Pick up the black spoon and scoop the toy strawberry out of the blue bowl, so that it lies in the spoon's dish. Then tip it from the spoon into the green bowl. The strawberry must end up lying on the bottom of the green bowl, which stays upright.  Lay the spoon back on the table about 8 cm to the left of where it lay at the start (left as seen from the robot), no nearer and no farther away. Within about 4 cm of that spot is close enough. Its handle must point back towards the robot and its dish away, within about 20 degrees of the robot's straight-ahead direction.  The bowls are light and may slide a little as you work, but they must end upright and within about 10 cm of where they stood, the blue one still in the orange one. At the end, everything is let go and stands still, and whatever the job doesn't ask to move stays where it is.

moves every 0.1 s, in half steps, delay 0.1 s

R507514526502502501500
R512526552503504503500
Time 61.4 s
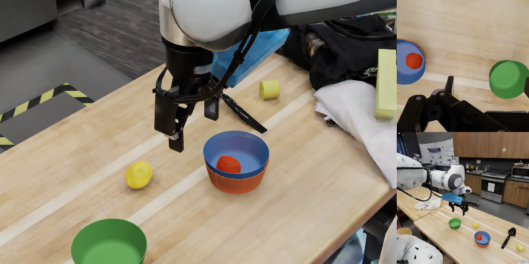C539 R500653436501600495445496417088e599566375

R518538578505506504500
R520536570506504502500
R523538573506502502500
R521540577507502503500
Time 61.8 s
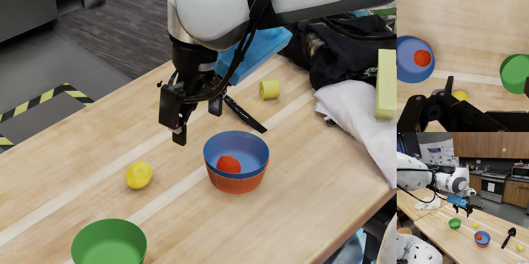C539 R501658445498600496442496419088e596566377

R524542587509502504500
R523534567507502503500
R522536569506502502500
R523538573507502503500
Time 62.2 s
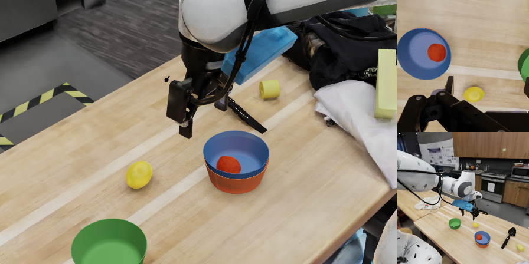C539 R503663455496600499439496421088e593564380

R526542586507502503500
R522534569506500502500
R523536572506500502500
R522538575507500503500
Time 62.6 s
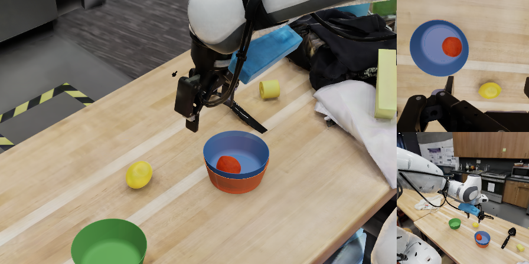C539 R506668465493600501437496422088e589563383

R524540587509502504500
R522532569508500501500
R523534573506502500500
R520534579506502500500
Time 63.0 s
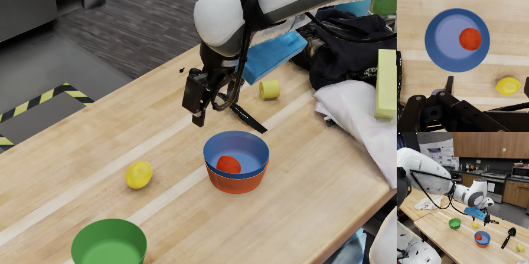C539 R508673475491600504435497424088e585563388

R522538591508502501500
R518530574506500500500
R517532578506500500500
R515532581506502502500
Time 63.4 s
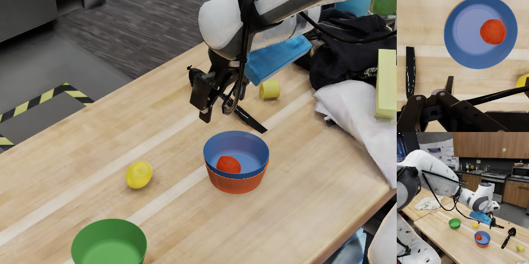C539 R511679485490599507433499426088e580562393

R517536593507504505500
R514528574
R515532577503502503500
R513534582505502504500
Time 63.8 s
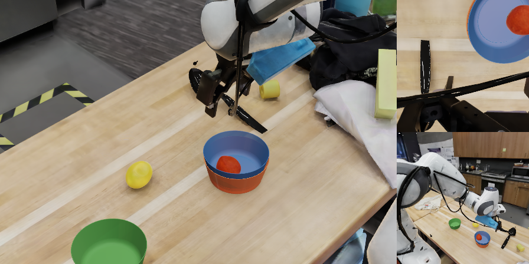C539 R514684496488599511431500428088e573563401

R513538591504504506500
R512530573
R512534578506502502500
R513538582506502502500
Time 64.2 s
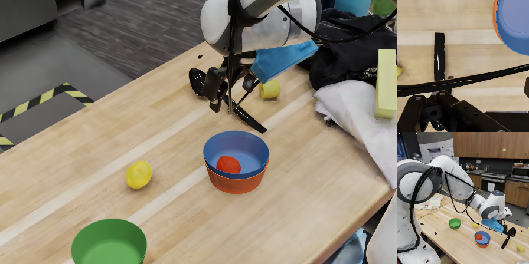C539 R516688505487598513429499430088e568565407

R514542589507502505500
R516554590507504505500
R514560585505504504500
R509560575506502502500
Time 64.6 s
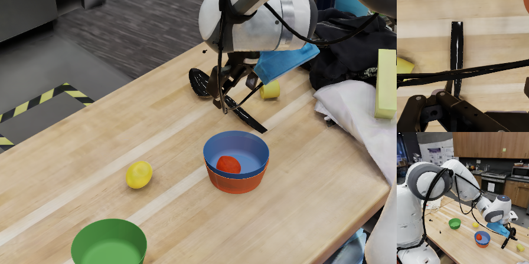C539 R519696517484597516427499432088e560568415

R501544556
R496538543
R494532536503500503500
R494528532
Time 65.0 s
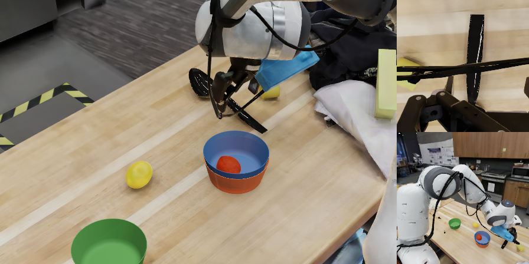C539 R519702522485597517426500433088e555571421

R497526529
R499522525
R497520525
R496518522503498503500
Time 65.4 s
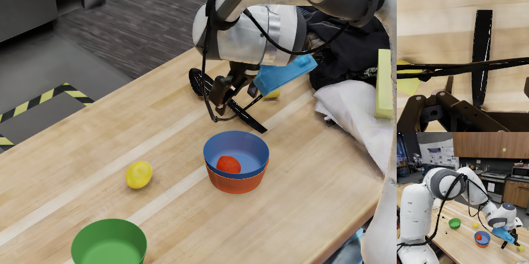C539 R519706524484597517425500433088e553574424

R496518522
R496516520
R497512518
R498506516
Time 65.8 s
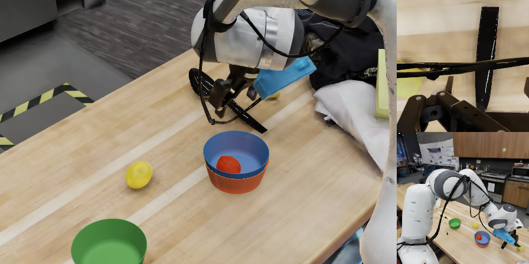C539 R519708525484597518425500434088e552575426

R497502514
R497500512
R498498510
R499498508
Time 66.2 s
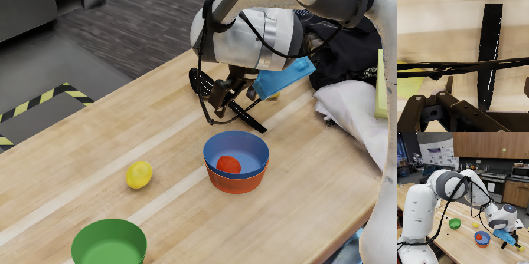C539 R518709526483597518426500433088e552576427

R500500504
hold
hold
hold
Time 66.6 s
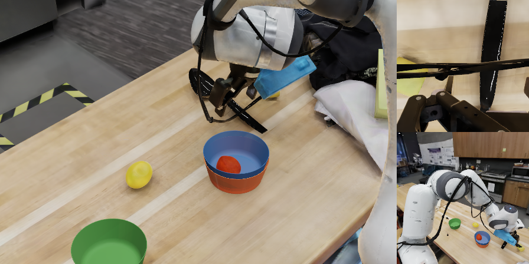C539 R519709527483597518426500433088e552576427

hold
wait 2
R500500500502502501460
R500500500502502501460
R501500498500500500460
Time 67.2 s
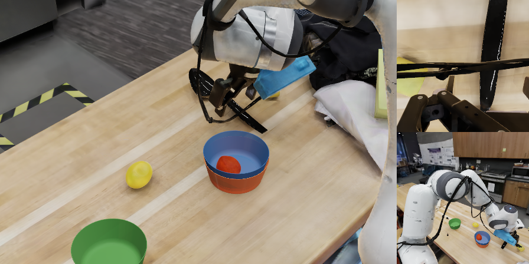C539 R518709527482597519426500433071e552576427

R501500496500500500460
R501500496500500500460
R501500496500500500460
R501500496500500500460
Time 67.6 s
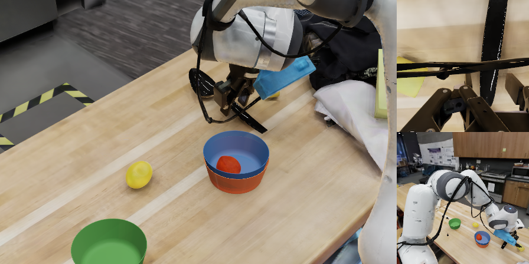C539 R518709527482597519426500433034e552576427

R501500496500500500462
R501500496500500500471
R501500496500500500480
R501500496500500500481
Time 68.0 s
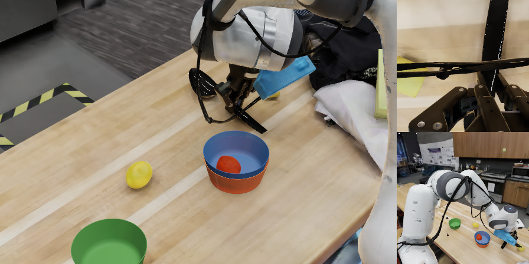C539 R518709527482597519426500433019e552576427

R501500496500500500481
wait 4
R505464487495500491490
R511428478491500484490
R519392458485502473490
R521366442481504467490
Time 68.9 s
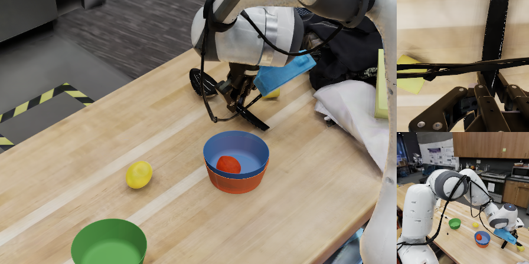C539 R520704526489598516427503432019e554573423

R529362421479508461490
R537368411476508456490
R544384406478510453490
R548396405479510449490
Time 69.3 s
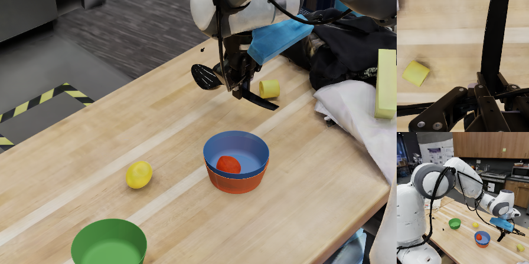C539 R523687511508600503429508430019e561567413

R548406407480510447490
R546410411481510445490
R539418419485508447490
R535426428486508447490
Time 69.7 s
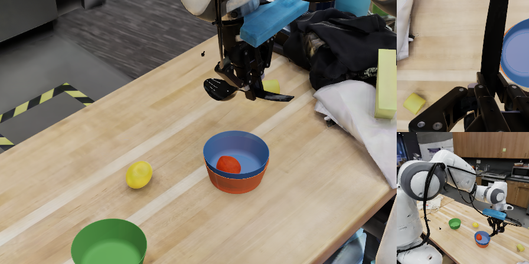C539 R528676494530595489431514429019e565565407

R528438451494508457490
R525442452494508455490
R528442446493508452490
R522450461495506459490
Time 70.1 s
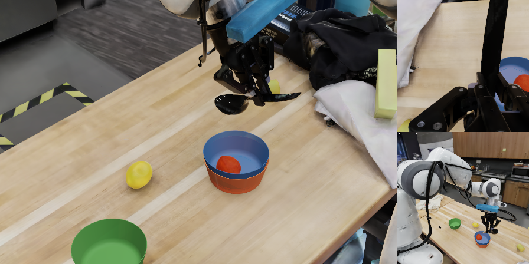C539 R531670481547586480434519427019e564565406

R517454464495506457490
R516456470497506458490
R516458472497506458490
R509464488502506467490
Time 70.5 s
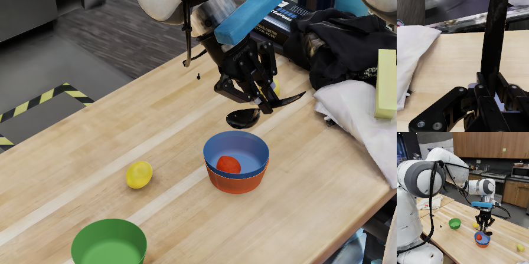C539 R533666471559576473438523425019e562565406

R507466494504504469490
R507466498505504470490
R506466500505504472490
R506468502507504472490
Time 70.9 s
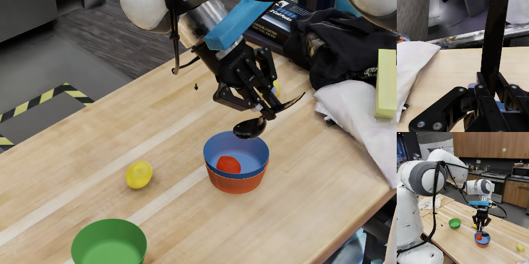C539 R533665466566569470440525424019e559566406

R504470506506504474490
R504470506508504475490
R503470508507504477490
R502470507507504477490
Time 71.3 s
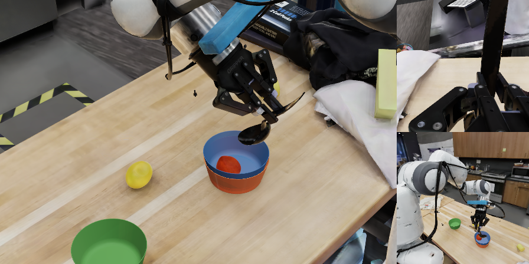C539 R534664463570564468442526423019e557566407

R502470512510504480490
R500474517511504483490
R501474520513504484490
R500474522512504485490
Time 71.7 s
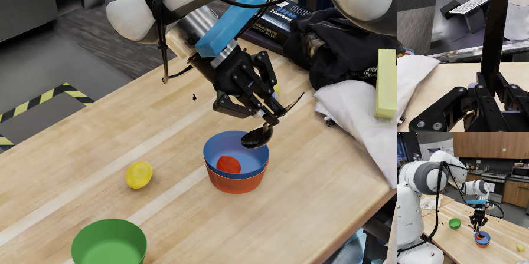C539 R534664462572562468442527423019e556567407

R500474522512504485490
R499474523512504485490
R498480521511504489490
R499488514507502492490
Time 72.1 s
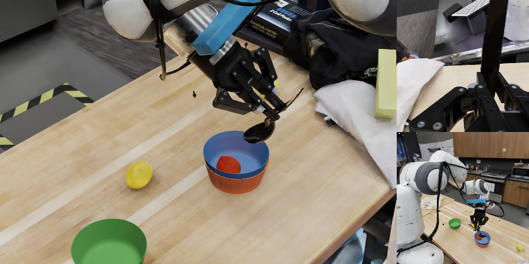C539 R534661464574560469443532425019e555567407

R501496509
R503500503
hold
hold
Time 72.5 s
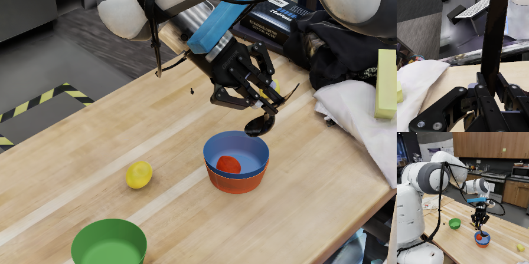C539 R533660465575559470443535426019e554568408

hold
hold
hold
hold
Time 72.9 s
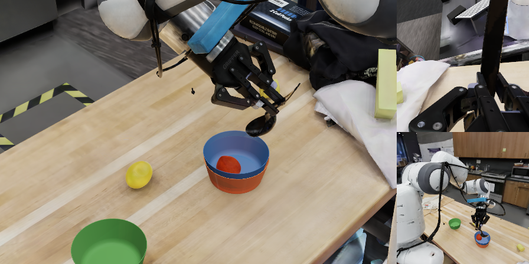C539 R534660465575558470443535426019e553568408

hold
R499528497502498501490
R498556495503496499490
R491584490509494495490
R486600486514492491490
R487604480517492494490
R490598477522492500490
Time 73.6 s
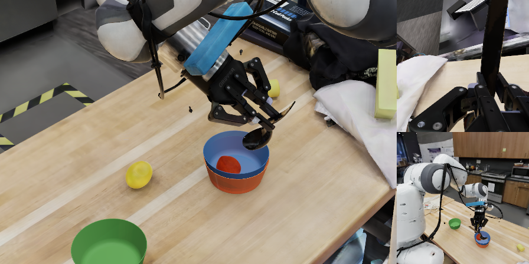C539 R531673463578558476447541426019e550569408

R487584469524502510490
R483568461527510519490
R475550460525516529490
R468536457522520537490
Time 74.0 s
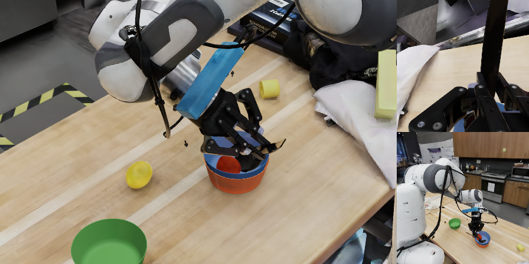C539 R529683461575563482444547432019e549569407

R463524462515520545490
R463518468511516548490
R469514475506518550490
R477514478505520552490
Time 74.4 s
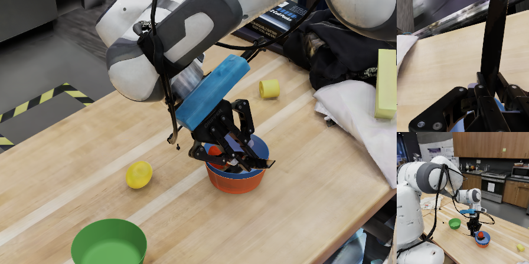C539 R522686458561578482432539438019e557566405

R487514480505528553490
R493512480505534553490
R496510477505536553490
R496508477505536553490
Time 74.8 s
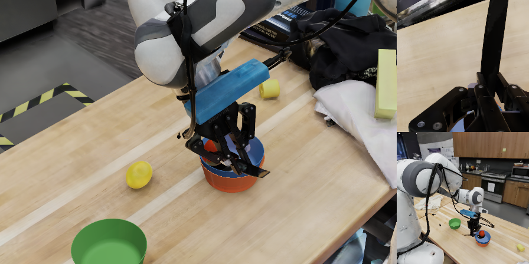C539 R520688458538590478417523449019e567564401

R498504473511530554490
R501502470515524555490
R502488468522520547490
R501474466525518540490
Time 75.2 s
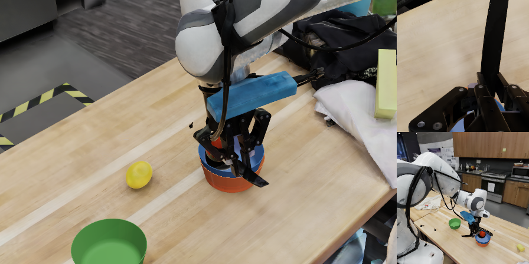C539 R519689457515597481409506460019e581563395

R497460464528514528490
R496452466529510518490
R490456455522496509490
R482464441514482503490
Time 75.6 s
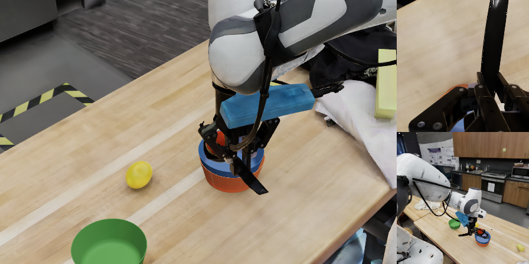C539 R518683452504600491407500463019e594564387

R475474432504468500490
R470478424500458496490
R466484424496452494490
R461486424492448493490
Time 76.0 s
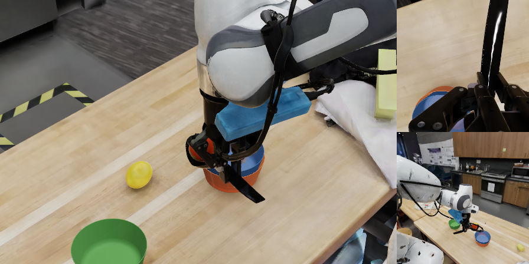C539 R512680442507600493415502447019e599565384

R458490432492450493490
R456492442490456492490
R458496453490462494490
R469500470491474494490
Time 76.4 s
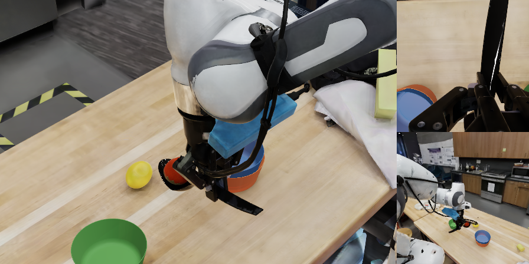C539 R507679432512599493430504428019e598565387

R472502478491480494490
R475500482493482497490
R473500481493482497490
R475498482493484497490
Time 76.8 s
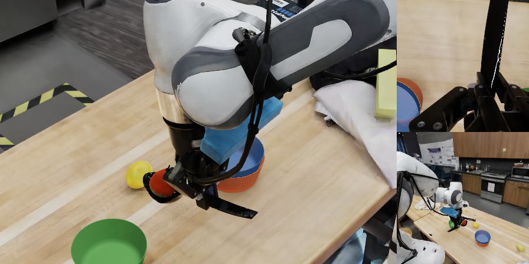C539 R504679429515599493438504422019e594564388

R478498480493486497490
R477498482493488497490
R477500482493488497490
R479500483493488497490
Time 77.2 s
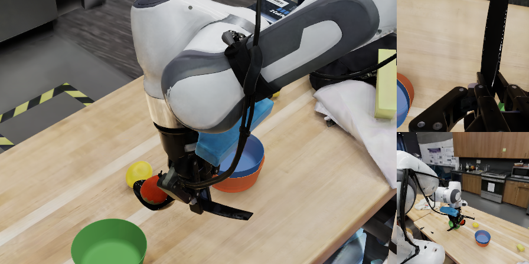C539 R502680427516598493443503418019e592564389

R484500487494492498490
R488498491494496498490
R492498493
R491496494
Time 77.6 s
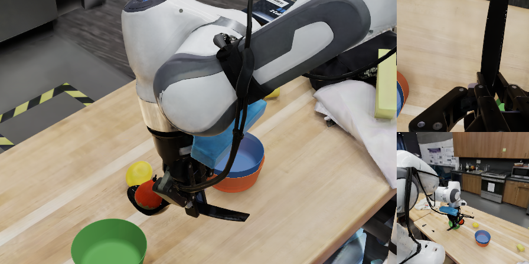C539 R501680426517598493446504416019e590563390

R491496494
R493498497
hold
hold
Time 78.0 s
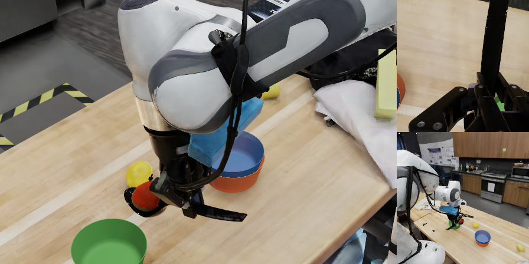C539 R499679425518598491446502416019e589563390

hold
hold
hold
hold
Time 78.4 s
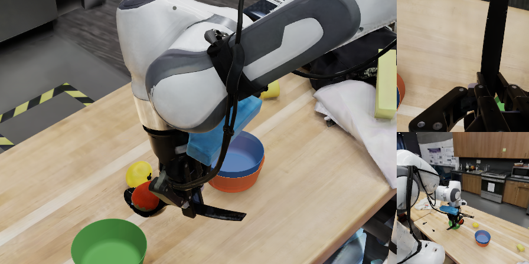C539 R500680426518598491446502416019e588563390

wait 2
R481494482498484499490
R459488467495468496490
R440496455493460491490
R429506452492456488490
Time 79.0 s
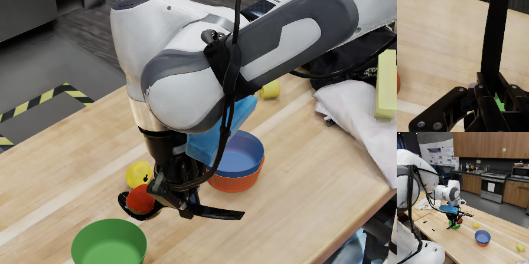C539 R496678422519598491456501410019e585563390

R436522466490466477490
R449530482487476467490
R458530498485488457490
R462526509483494450490
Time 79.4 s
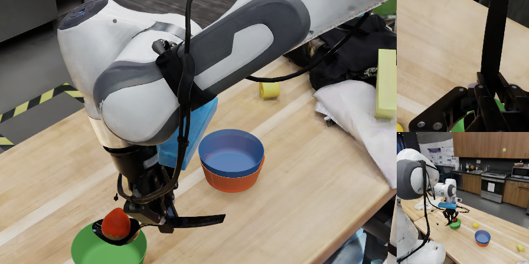C539 R490680417533594489470500405019e570563393

R463518511483498446490
R463512513485498445490
R462506515485500445490
R459500516485500445490
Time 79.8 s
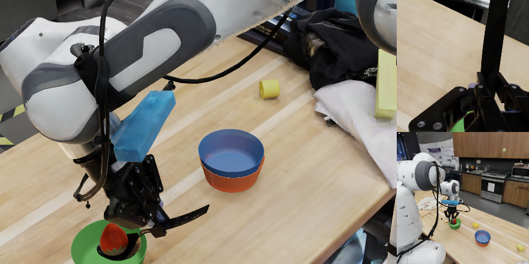C539 R488681417557580482471499404019e549568397

R458490520485500445490
R455484521487500445490
R452482524487500445490
R450482523487500445490
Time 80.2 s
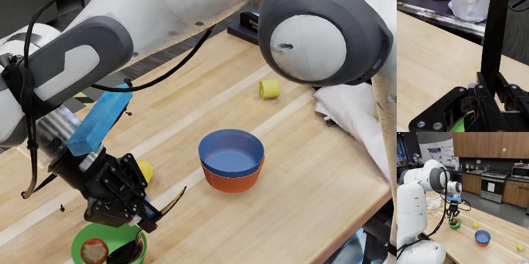C539 R485677418577559475471497404019e529579401

R448484522489500446490
R445486524489500446490
R453476520493500458490
R461466517497500469490
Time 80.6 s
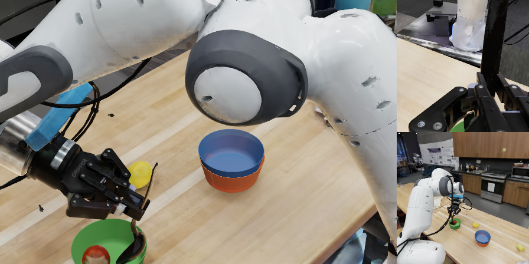C539 R480672420590534471471496404019e515593405

R487446512506500496490
R512426509514500519490
R533434530523504535490
R555448552528506543490
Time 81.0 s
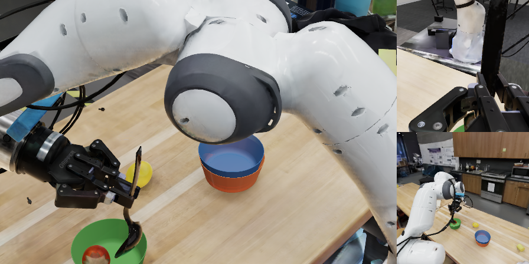C539 R478664422588537471470496405019e515593407

R560472554526506536490
R570498567528508533490
R574520574529506531490
R568530572528504528490
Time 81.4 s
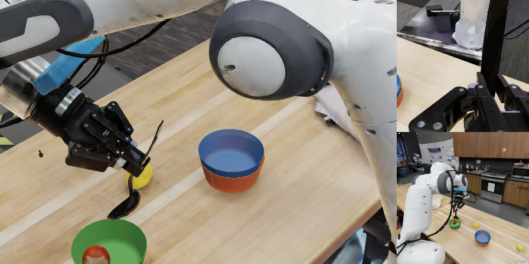C539 R483660430579554470465499406019e526582406

R569530575527504530490
R568528579528506533490
R563526574526504532490
R562526576525506534490
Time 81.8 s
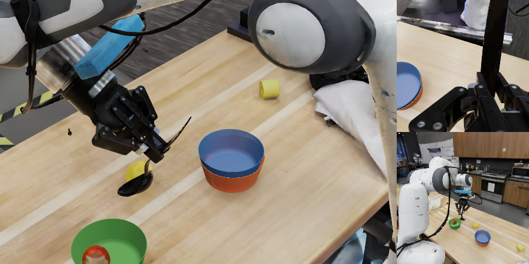C539 R490664443567569472460502408019e538574406

R561528580527506534490
R555528573526504532490
R553530577526504532490
R551534578526504532490
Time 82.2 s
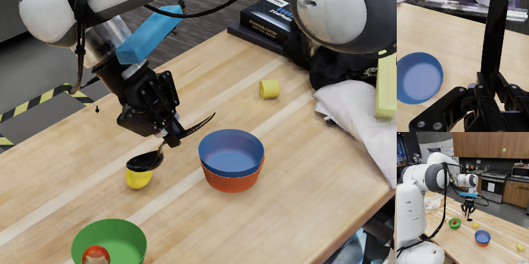C539 R495667454555580476456504410019e547569406

R547534577524504531490
R546538580524504531490
R542540583525504529490
R541542585525504529490
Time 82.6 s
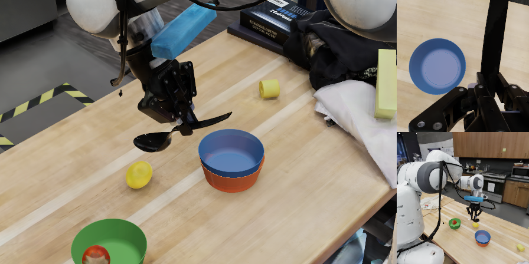C539 R499672466541589482451504413019e555567405

R533532558520502521490
R530532559518502520490
R525534566519502523490
R527538579521502528490
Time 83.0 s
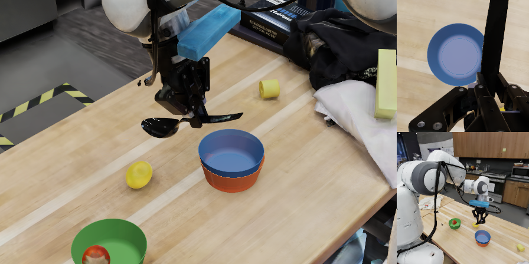C539 R502677477530594487448505415019e558566406

R526530560517502522490
R524530559517504522490
R517532560518504524490
R515538571519504529490
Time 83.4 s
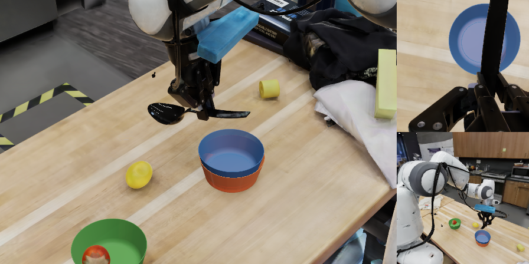C539 R505681488520598494446506416019e560566407

R514532553515504523490
R513536559514504525490
R508542566516506526490
R506548578517506528490
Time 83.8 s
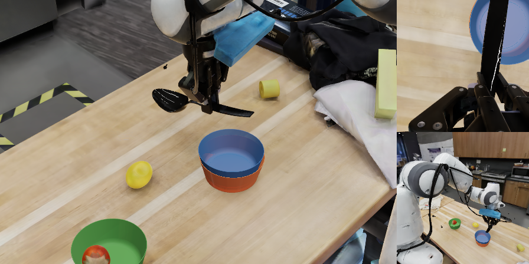C539 R506685498507600500442504418019e560566409

R510542562513504520490
R508554557515504521490
R502564555518506524490
R499570556519506527490
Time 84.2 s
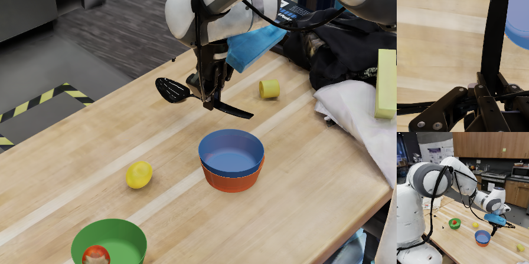C539 R506692508494600506439502420019e557568413

R502582544518506524490
R501588530519506523490
R499574513515504517490
R502556501512502509490
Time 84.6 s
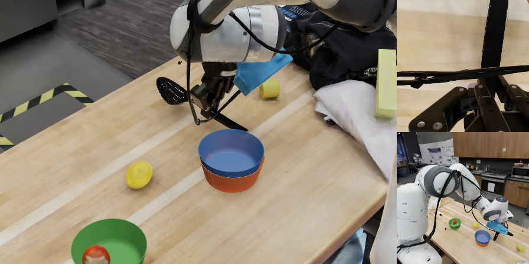C539 R505704513481597513436498423019e552571418

R505530498507500503527
R506508500506500500527
R508498501506500500527
R508496501506500500519
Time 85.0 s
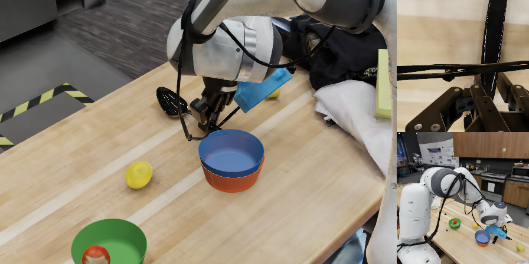C539 R505708513480597514436498423040e550573421

R508496501506500500510
R507496498506500500500
R508498497
R507498494
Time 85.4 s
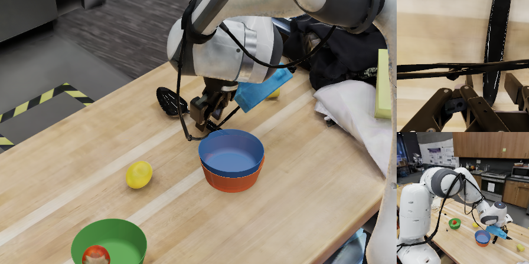C539 R505708514480597516436500423046e550573421

R505496493
R502494494
R500494496
R499494497
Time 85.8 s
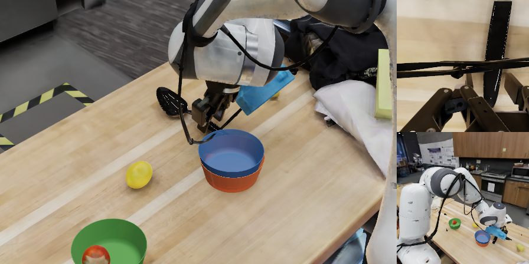C539 R506708513480596517436500423046e551573420

hold
R501456498498500499515
R501412498499500497515
R507372494499500497539
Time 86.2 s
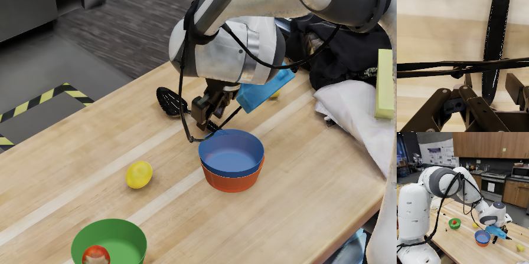C539 R506704514479596518437501422057e554571417

R510346487496502499530
R511384483496504500527
R513432484496504499521
R512480485495504496513
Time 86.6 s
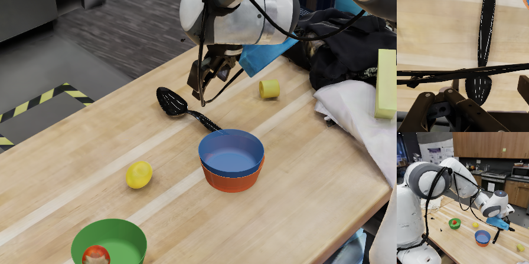C539 R506684513477596518438500422084e562566410

R511508489496504494500
R509516495496504494500
R506512500496506494500
R503508503498504495500
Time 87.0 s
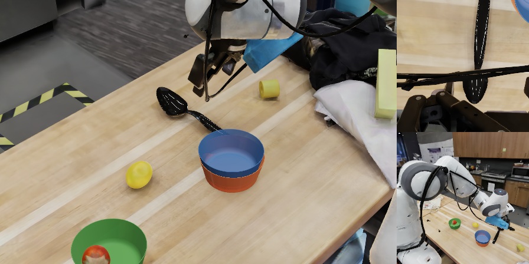C539 R507684511478596517437500422088e565565408

R502504507
R500502506
R499500508
R499500508
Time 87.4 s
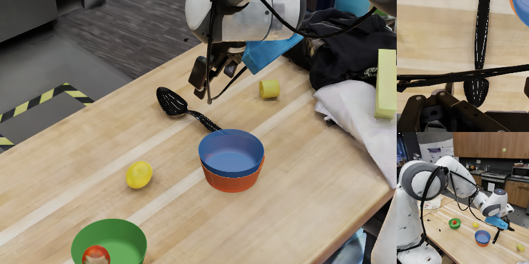C539 R507685511480596517436500423088e565565409

R497498507
R498498506
R497498503
hold
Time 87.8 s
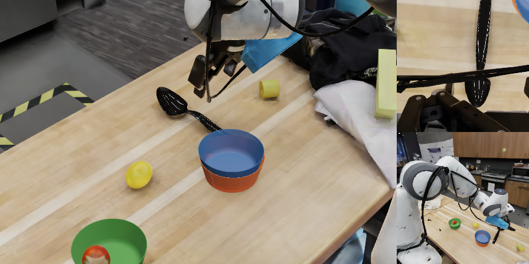C539 R507685512480596517436500423088e564565409

hold
hold
hold
hold
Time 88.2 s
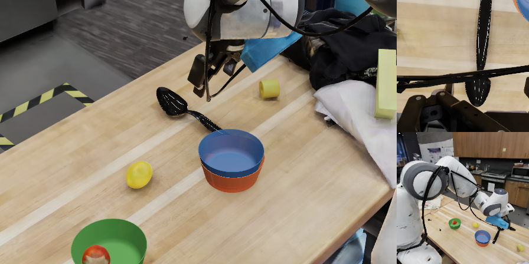C539 R507685512480596517436500423088e564566409

hold
hold
hold
hold
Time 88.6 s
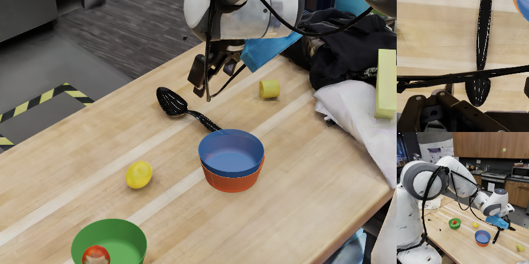C539 R507685512480596517436500423088e564566409

hold
hold
hold
hold
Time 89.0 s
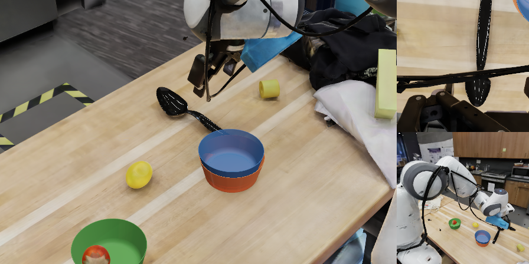C539 R507685512480596517436500423088e564566409

done
